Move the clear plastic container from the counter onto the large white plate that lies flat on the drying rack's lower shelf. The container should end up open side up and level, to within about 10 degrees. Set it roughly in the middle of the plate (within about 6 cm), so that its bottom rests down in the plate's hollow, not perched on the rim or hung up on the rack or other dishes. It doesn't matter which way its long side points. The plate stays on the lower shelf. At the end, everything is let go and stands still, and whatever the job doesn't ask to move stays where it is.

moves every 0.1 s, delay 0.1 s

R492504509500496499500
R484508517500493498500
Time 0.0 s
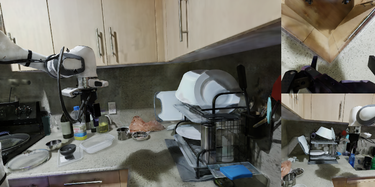C508 R442559413499600498433501574088e355477332

R469517535500486496491
R458523548501480495491
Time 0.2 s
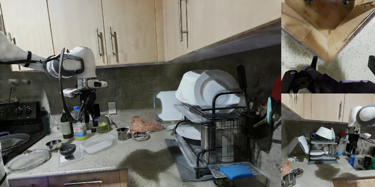C508 R440560415500600497431502572087e355477332

R450529556501476494486
R447531559501473494493
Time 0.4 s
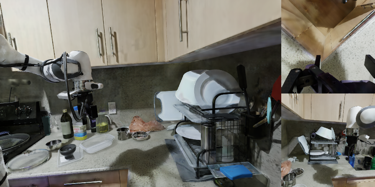C508 R434563422503600497424504565078e356477332

R448533560501471494487
R450534560501470494493
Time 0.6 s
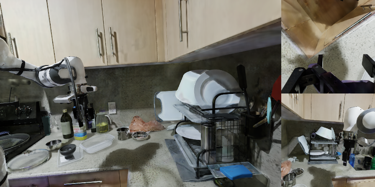C508 R426568431508600498416508554071e357477333

R452536560500468494486
R454537559500466493491
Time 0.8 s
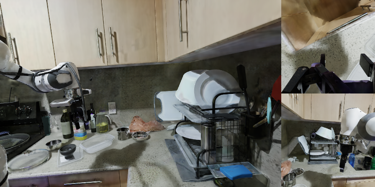C508 R418572440512599500409511540064e359476335

R458538557500465492487
R463538555499464491494
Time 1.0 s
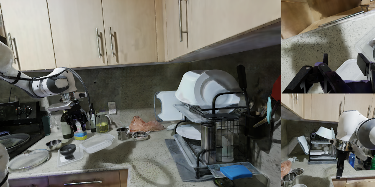C508 R410578449515599503404514525055e361474340

R468538551499463491500
R472537549499462491500
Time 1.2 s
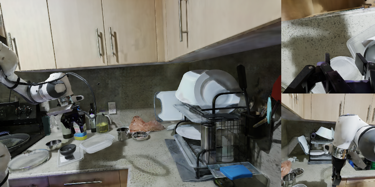C508 R404583457519598506402518508050e364473345

R478535545499462491500
R481534542499462491500
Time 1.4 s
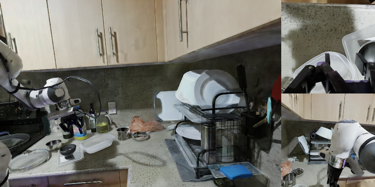C508 R400589463522597510403523489050e366473351

R486533538499463491500
R489532535499463491500
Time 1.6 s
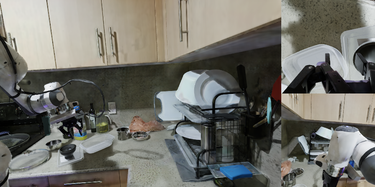C508 R397594468525596514408528471050e369473357

R494528529499466492500
R498524524500470493500
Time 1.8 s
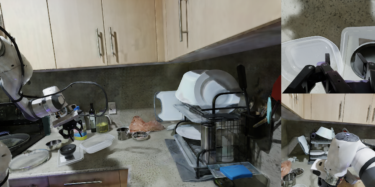C508 R395598472527595518416532455050e371473362

R502517519500477495500
R505512515500482496500
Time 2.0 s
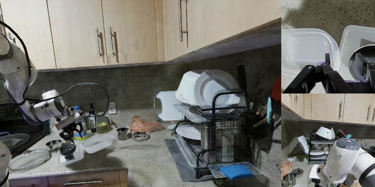C508 R394602474527594521425534444050e373473366

R505506511500488497500
R504502509501493498500
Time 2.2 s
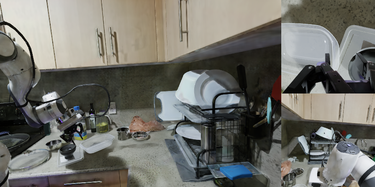C508 R394604475526594523430535438050e375474368

R504499508501496499500
R504498508501497499500
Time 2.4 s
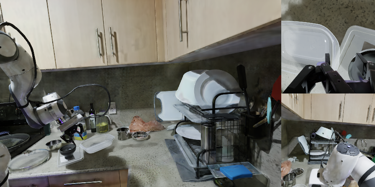C508 R394605475526593524432536436050e375474368

R504498507
R504498507
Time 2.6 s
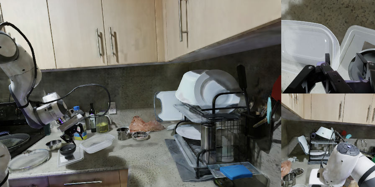C508 R394605476526593524433536435050e375474369

R503499506
R502500504
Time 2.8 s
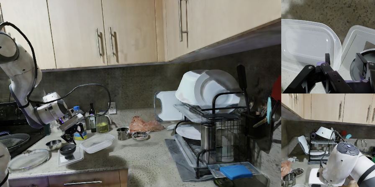C508 R395605476527593525433536435050e376474369

R500501503
hold
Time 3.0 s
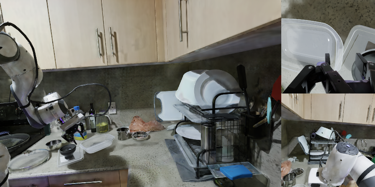C508 R395604477527593525434537435050e376474369

hold
hold
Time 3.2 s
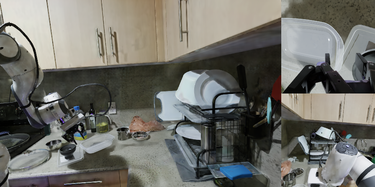C508 R395605477527593525434537434050e376474370

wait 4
R505500496502496502500
R510500493503492504500
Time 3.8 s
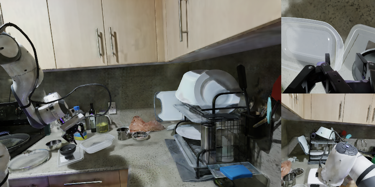C508 R395605478526593526434537434050e376474370

R515506491505486507500
R518512489506482510500
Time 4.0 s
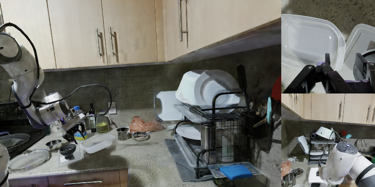C508 R396605478523593529437537431050e377474370

R517519492507482510500
R514527496507482509500
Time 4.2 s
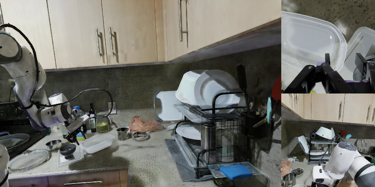C508 R399606478516593533441536427050e378474370

R509535502505487505500
R506541506503491503500e518515543
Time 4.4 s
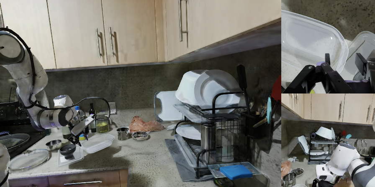C508 R401608477509592537445536425050e379475372

R503541507501495501500
R501536508
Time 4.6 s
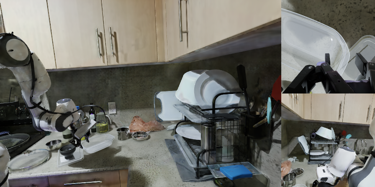C508 R402613478506592539448537423050e382476377

R500524509
R501516508
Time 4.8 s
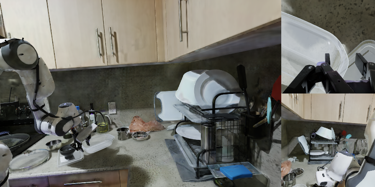C508 R402619479506592539449536422050e384479382

R502508506500501500460
R503504503501501500460
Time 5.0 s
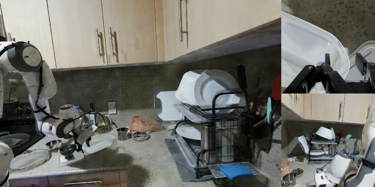C508 R402621480505592539450536422049e385480385

R502502502501501500460
R502501500500501500463
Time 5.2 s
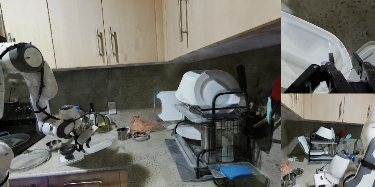C508 R402622480505592539450536422033e385480386

R502501500500501500473
R502501500500501500482
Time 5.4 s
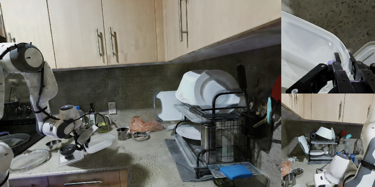C508 R402622481505592539450537422014e385480386

R500501500500500500491
R499502499499500500495
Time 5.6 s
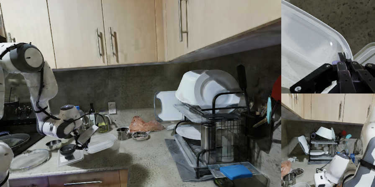C508 R403621481506592540449537422005e385480386

R498503498499500500495
R498503498499500500495
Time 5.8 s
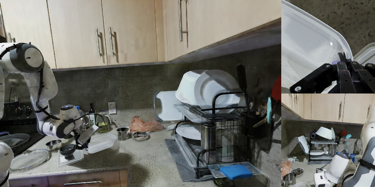C508 R403621481506592540449537422005e385480386

R498503498
R499503498
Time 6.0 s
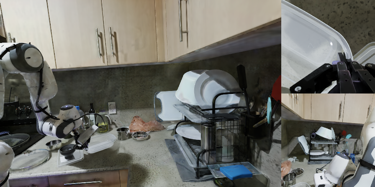C508 R402621481506592540449537422005e385480386

R500503498
R500502498
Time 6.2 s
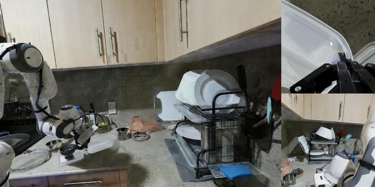C508 R402621481506592540450537422005e385480386

R500502498
R500502498
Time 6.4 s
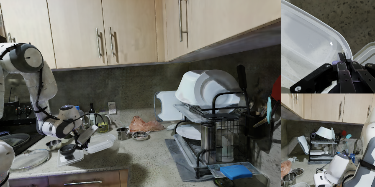C508 R402621481506592540450537422005e385480386

R500502498
R500502498
R500502498
R500502498
R500502498
R501494498
R502485498
R507474497500506499495
R512463496500511497495
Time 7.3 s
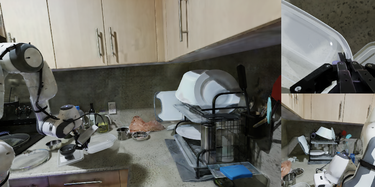C508 R402621481506592539449536422005e384480386

R516457497501515495495
R517454498502516495495e493485460
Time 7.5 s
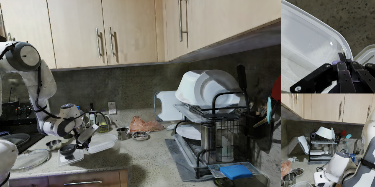C508 R405620480508593537447536423005e382479384

R525447496503521493495e502484453
R524453496503519494495e506487457
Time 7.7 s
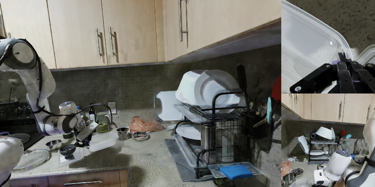C508 R407616480513593536444536426005e381478382

R541451494504524493495e510488457
R554450493504527491495
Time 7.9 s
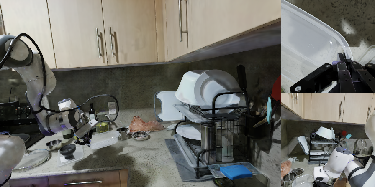C508 R410612478519592534438538431005e381477377

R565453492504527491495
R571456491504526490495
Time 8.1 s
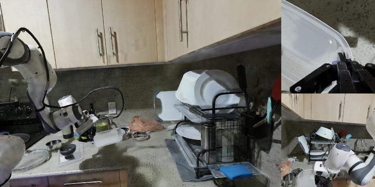C508 R419607476527591530431541440004e383475373

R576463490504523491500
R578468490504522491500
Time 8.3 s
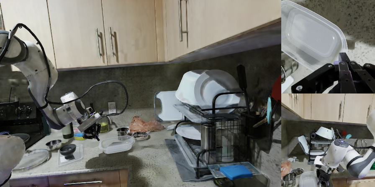C508 R429603474535590526426544449000e384475370

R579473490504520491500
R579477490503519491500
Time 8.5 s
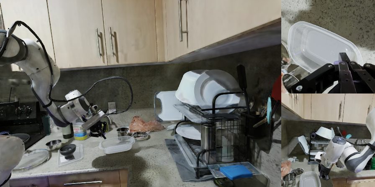C508 R441599472541588522422547458000e385475370

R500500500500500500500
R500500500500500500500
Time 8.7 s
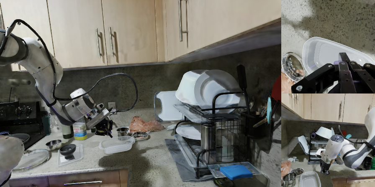C508 R451597469546587519421549464000e386475370

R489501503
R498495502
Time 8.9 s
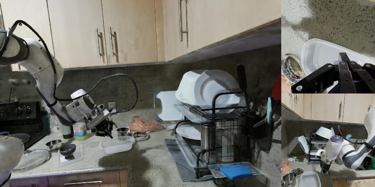C508 R449599469545587518421548462000e386475371

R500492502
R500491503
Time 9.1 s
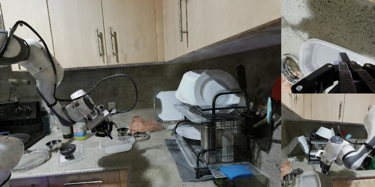C508 R449599469545588517421548462000e385475371

R500491503
R490490507503502501514
R481489512503502502508
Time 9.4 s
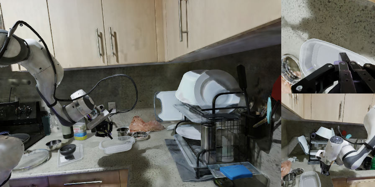C508 R449599469545588517421548462002e385475371

R463489520502504503524
R448489527501506503515
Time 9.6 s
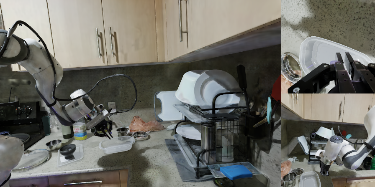C508 R447599471544588518420548464011e385475371

R438493532500508504539
R435496535500510505530
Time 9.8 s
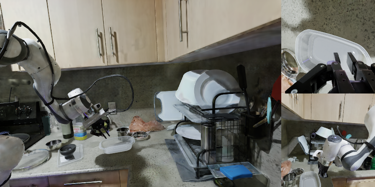C508 R439598474543589517418546466025e384475372

R447505532500511506521
R460514530499512506512
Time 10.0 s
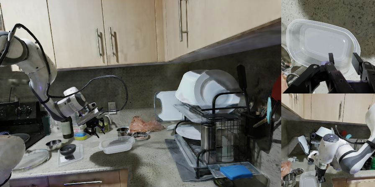C508 R429597479540590515415543470043e382475373

R480520522499511505500
R494523517499510504500
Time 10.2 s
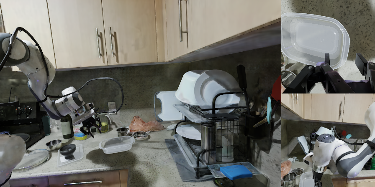C508 R423599482538592513412540474051e380476376

R501516512499507502500
R502508509500504501500
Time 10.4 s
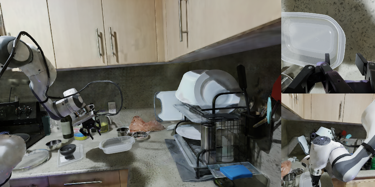C508 R421603484536593510410537478051e379478381

R502501508
R501498506
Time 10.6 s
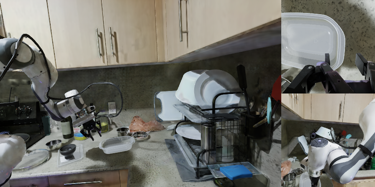C508 R422605485536593509409537479051e379478383

R501497505
R501497504
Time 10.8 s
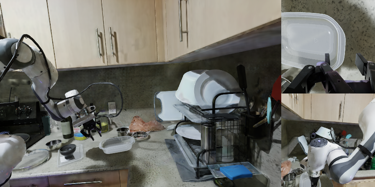C508 R422605485536593509409537479051e379479383

R500498504
R500499502
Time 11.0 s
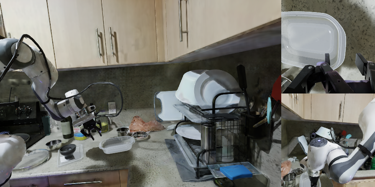C508 R422604485536593509409537480051e379479383

hold
hold
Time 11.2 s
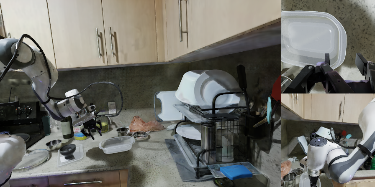C508 R422604486536593510409537480051e379479383

hold
R502508500
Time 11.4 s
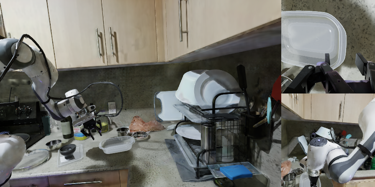C508 R422604486536593510409537480051e379479383

R504516500
R508527501499500500500
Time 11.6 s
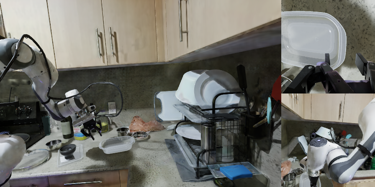C508 R422605486536593509409537480051e379479384

R510535503498499500500
R512538504
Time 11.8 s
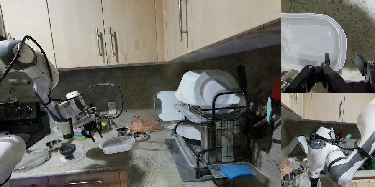C508 R423608485536593508409537480051e379480386

R513538506
R512532507
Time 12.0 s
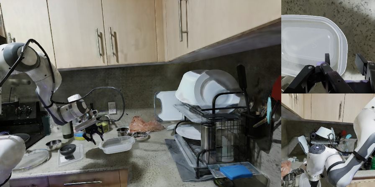C508 R425614485536593507409536480051e379482390

R510525507
R507516507
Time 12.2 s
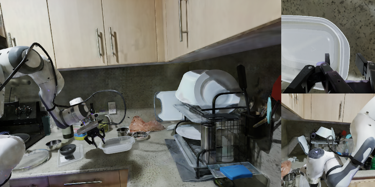C508 R426619485536593506409536480051e380484394

R505510506
R503504505501499500460
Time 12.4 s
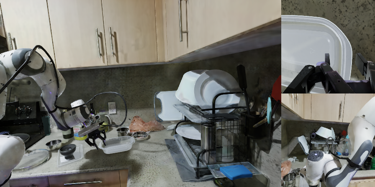C508 R427622486536593506409536479051e380486397

R502501504502499500460
R501500503502499500460
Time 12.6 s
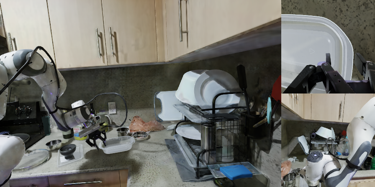C508 R428623486536593506409536479043e380486397

R501499503502499500462
R501500502501499500472
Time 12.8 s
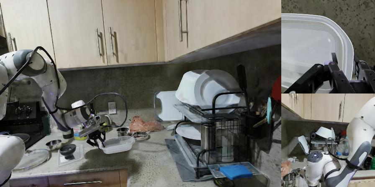C508 R428623486536593506409536479024e380486398

R502500502501499500481
R502500501501499500491
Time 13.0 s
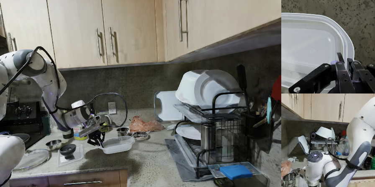C508 R428623486536593506409536479007e380486398

hold
hold
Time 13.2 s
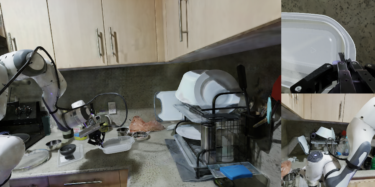C508 R428623487536593507409536480004e380486398

hold
hold
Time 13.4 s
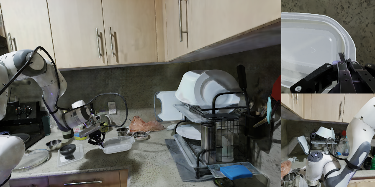C508 R428623487536593508409536480004e380486398

hold
hold
hold
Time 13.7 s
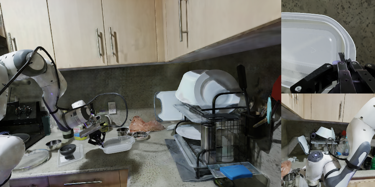C508 R428623487536593508409536480004e380486398

hold
hold
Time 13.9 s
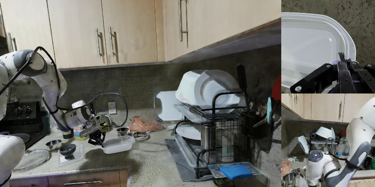C508 R429623487536593508409536479004e380486398

hold
hold
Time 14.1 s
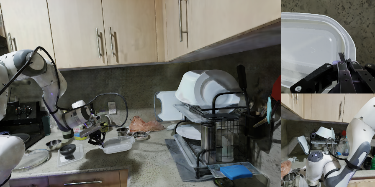C508 R429623487536593508409537479004e380486398

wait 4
R500492499
R501484499
R508470497500502497496
R515457494501503495496
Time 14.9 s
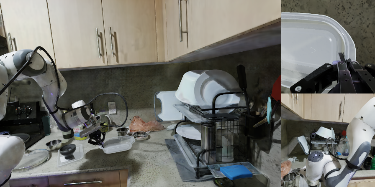C508 R429622487536593508409537479004e380486397

R531447489501505492496
R543442484501507489496
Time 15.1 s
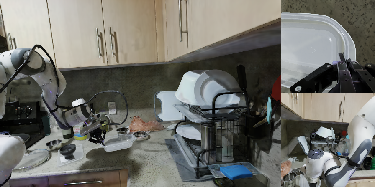C508 R431617487538592508410538480004e380485395

R555446479501508489496
R562453477501508489496
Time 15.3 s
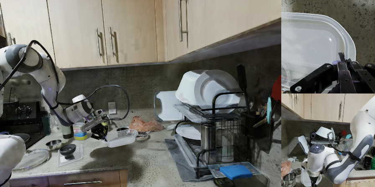C508 R438610485542590507411543482004e381482391

R566462476501508490496
R568468476501507490496
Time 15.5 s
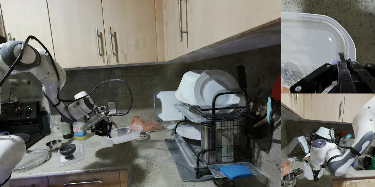C508 R447604482547588507413547485004e382481387

R571473477501507490496
R573476479501506491496
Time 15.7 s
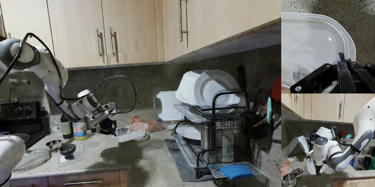C508 R456601478550586505415550488004e383480385

R575478482502506491496
R576481484502505491496
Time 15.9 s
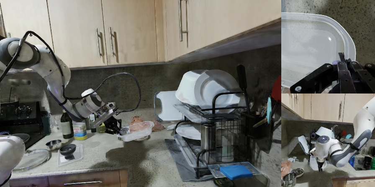C508 R466598473553585503416553491004e385480385

R571485488502503492496
R564489491501502492496
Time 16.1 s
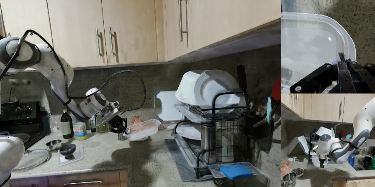C508 R476596469556583503417556494004e387480384

R552493496500501493496
R541494499499501494496
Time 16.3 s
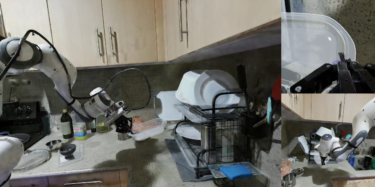C508 R485595467558582503418558496004e389481385

R528495504499500495496
R519495506500500496496
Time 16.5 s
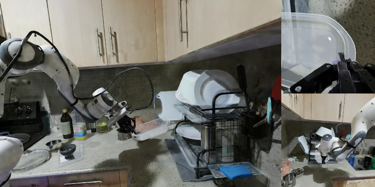C508 R489595465559581502419559496004e390482387

R514495506500499497496
R512494506
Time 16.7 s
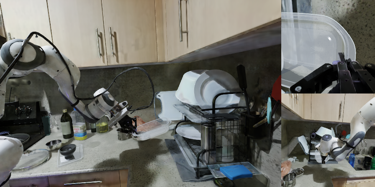C508 R490595466560580502420560496004e390482388

R512494505
R512494504
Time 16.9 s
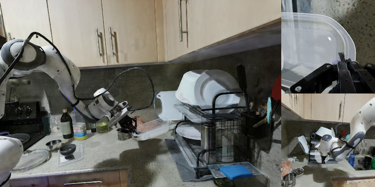C508 R491595466560580502420560496004e390482388

R510495504
R506498503
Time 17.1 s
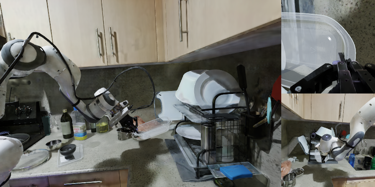C508 R492594466561580502421561496004e390482388

R502500503
R499501502
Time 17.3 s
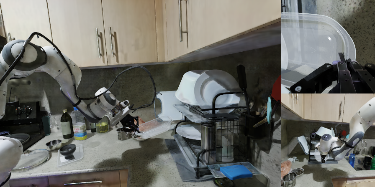C508 R494593467561579502421561496004e391483388

R498500501
hold
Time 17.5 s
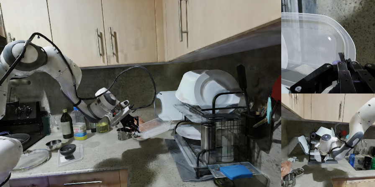C508 R494593467561579502421561495004e391483389

hold
hold
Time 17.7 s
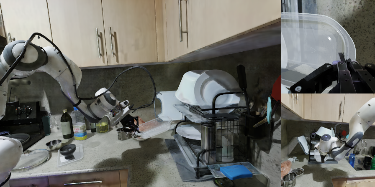C508 R494593467561579502421561495004e391483389

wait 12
R499501498
R499501498
R510502503
R521502508
R544502516499501500496
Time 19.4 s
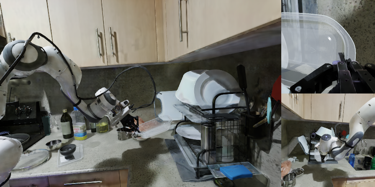C508 R494593467561579502421562496004e391483389

R564504524
R579507528
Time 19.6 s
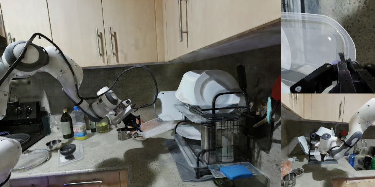C508 R499592468561579502421561497004e393484390

R586511529498499499496
R586513529498498498496
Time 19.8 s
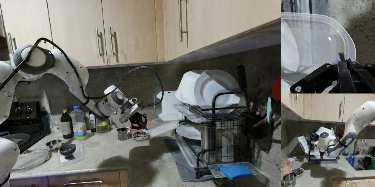C508 R509591469561579502421561498004e397488394

R585514528498498497496
R580514527498498496496
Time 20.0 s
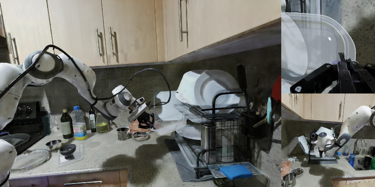C508 R521591471562579501422562498004e403493398

R575513525499498496496
R568514524499498496496
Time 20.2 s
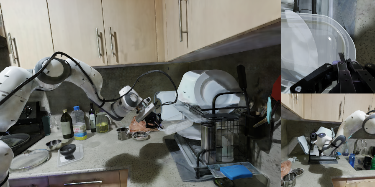C508 R532592473564577501423564497004e409499401

R563514522499498496496
R557514521499499496496
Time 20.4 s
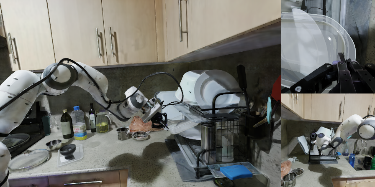C508 R541593474565576501424565497004e414505403

R552515521499498496496
R546516520500498496496
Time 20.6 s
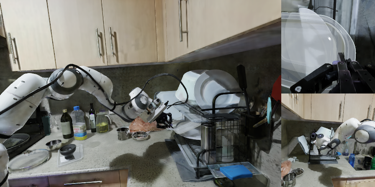C508 R549593475567574500426567497004e418510405

R542517520500498496496
R533518518500498498496
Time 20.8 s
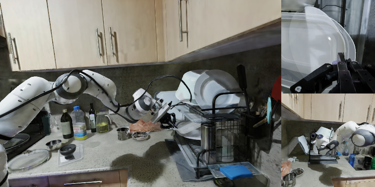C508 R555594476569573500427569497004e422515406

R527517518
R517514516
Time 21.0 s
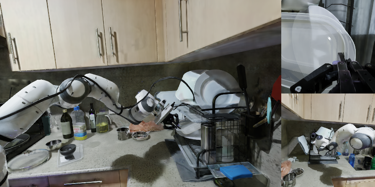C508 R559596476570572500428570498004e425520406

R511511515
R506509513
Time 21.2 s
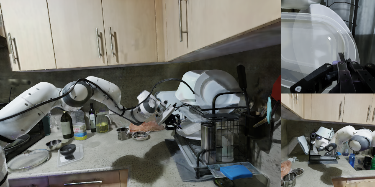C508 R562597477570571500429570498004e427523407

R503509512
R502509511500497501496
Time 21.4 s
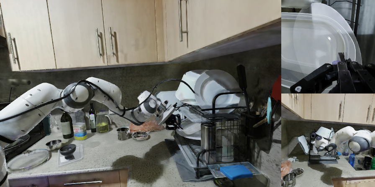C508 R563597477570571500429570498004e427524407

R501509510500497501496
R501508509
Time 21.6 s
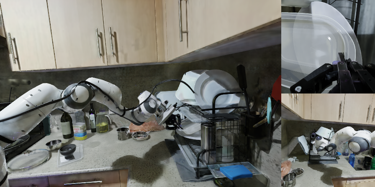C508 R563597478570571500429570497004e427525407

R502505506
R502502504
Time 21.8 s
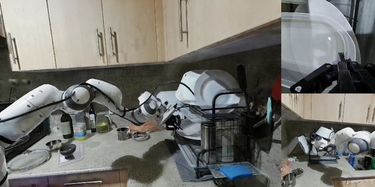C508 R562599479570572501428570496004e428527407

R502499501
R501498500
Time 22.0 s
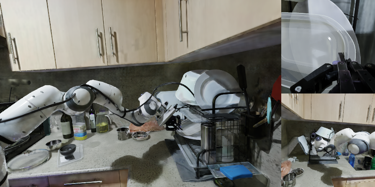C508 R563599480570572502428570496004e428528408

R500498499
R499499499
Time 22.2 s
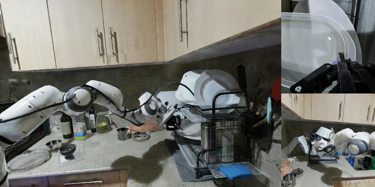C508 R563599480570572502429570496004e428528408

R499499499
R499499499
R499499499
R499499499
R499499499
R499499499
R499499499
R499499499
R499499499
R499499499
R499499499
R499500499
R499501501
R499503503
R500503504
R500504505
R500504505499500500514
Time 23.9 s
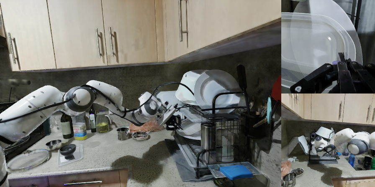C508 R563599480570571502429570496004e428528408

R500503505
R500503505499500500507
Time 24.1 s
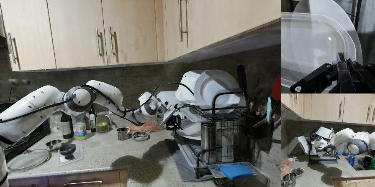C508 R563599481570571502429570496010e428528408

R501502504
R501502503
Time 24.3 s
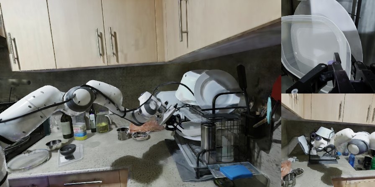C508 R563598481570571502429570496016e428528408

R501501503499500501506
R502501503500500500512
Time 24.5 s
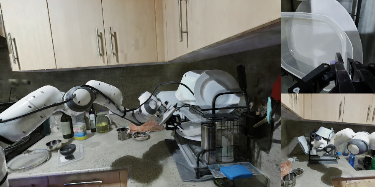C508 R563598481570571502429570496013e428528408

R502500503500500500511
R502500503500500500511
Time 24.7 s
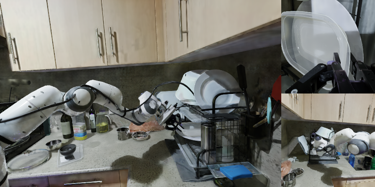C508 R563598481570571501429570496022e428528408

R502500503500500501507
R499498503500500501510
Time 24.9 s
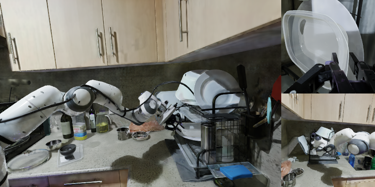C508 R563598481570571502429570496029e428528408

R496496502500500501505
R485488501
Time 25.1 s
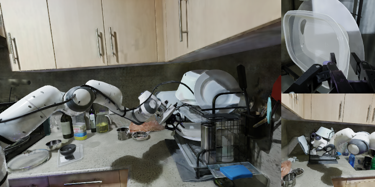C508 R563597481570571502429570496034e428528408

R474481500
R459470498
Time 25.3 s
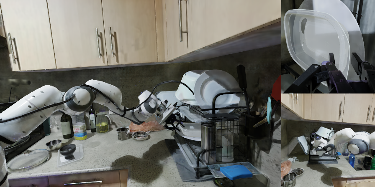C508 R562596482570571502429570496036e427527408

R448463495
R443460491
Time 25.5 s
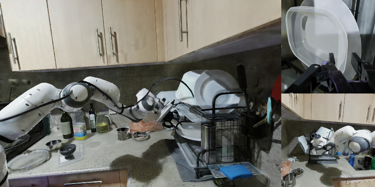C508 R558592483570572502428570495036e424522408

R442458489
R450466487
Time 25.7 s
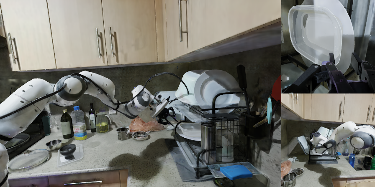C508 R551586484570572502429570495036e419515408

R457477485
R471490486
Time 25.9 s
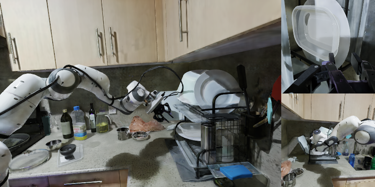C508 R545580484570572502429570495036e414508407

R482498488
R490502490
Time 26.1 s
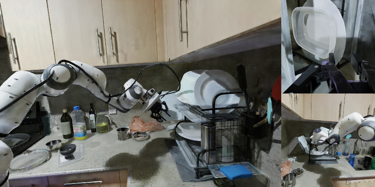C508 R541577483569572502428569496036e411504405

R495502493
R496501495
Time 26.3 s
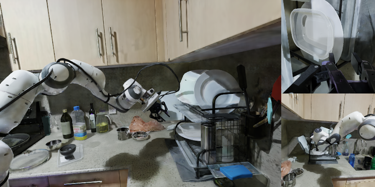C508 R540578482569573502427569496036e410503405

R497499498
R497498500
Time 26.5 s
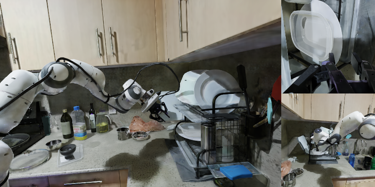C508 R539578481569572501428569496036e410502404

R499498501
hold
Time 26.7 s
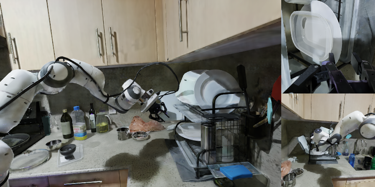C508 R539578481569572501428569496036e409502404

hold
hold
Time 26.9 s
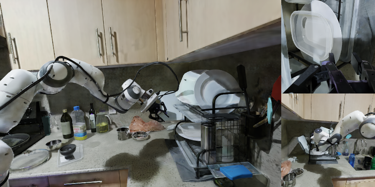C508 R538578481569572501428569496036e409501404

hold
hold
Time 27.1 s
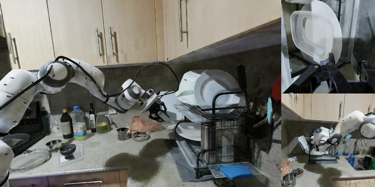C508 R538578481569572501428569496036e409501404

hold
hold
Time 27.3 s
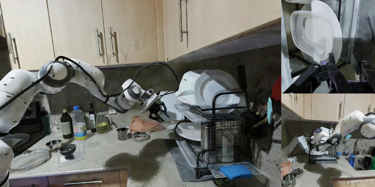C508 R538578481569572502428569496036e409501404

hold
hold
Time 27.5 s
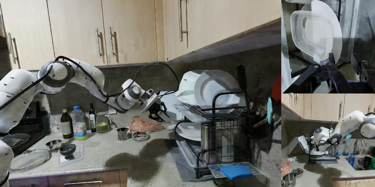C508 R538578481569572502428569496036e409501404

hold
hold
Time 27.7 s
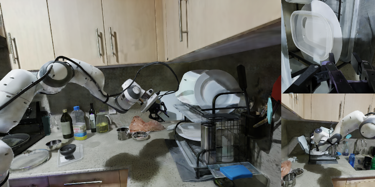C508 R538578481569572502428569496036e409501404

hold
hold
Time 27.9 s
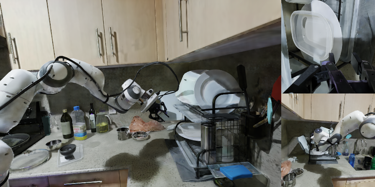C508 R538578481569572502428569496036e409501404

hold
hold
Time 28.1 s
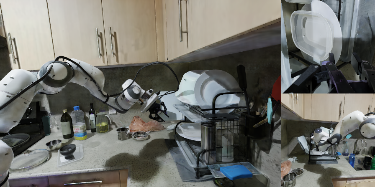C508 R538578481569572502428569496036e409501404

done
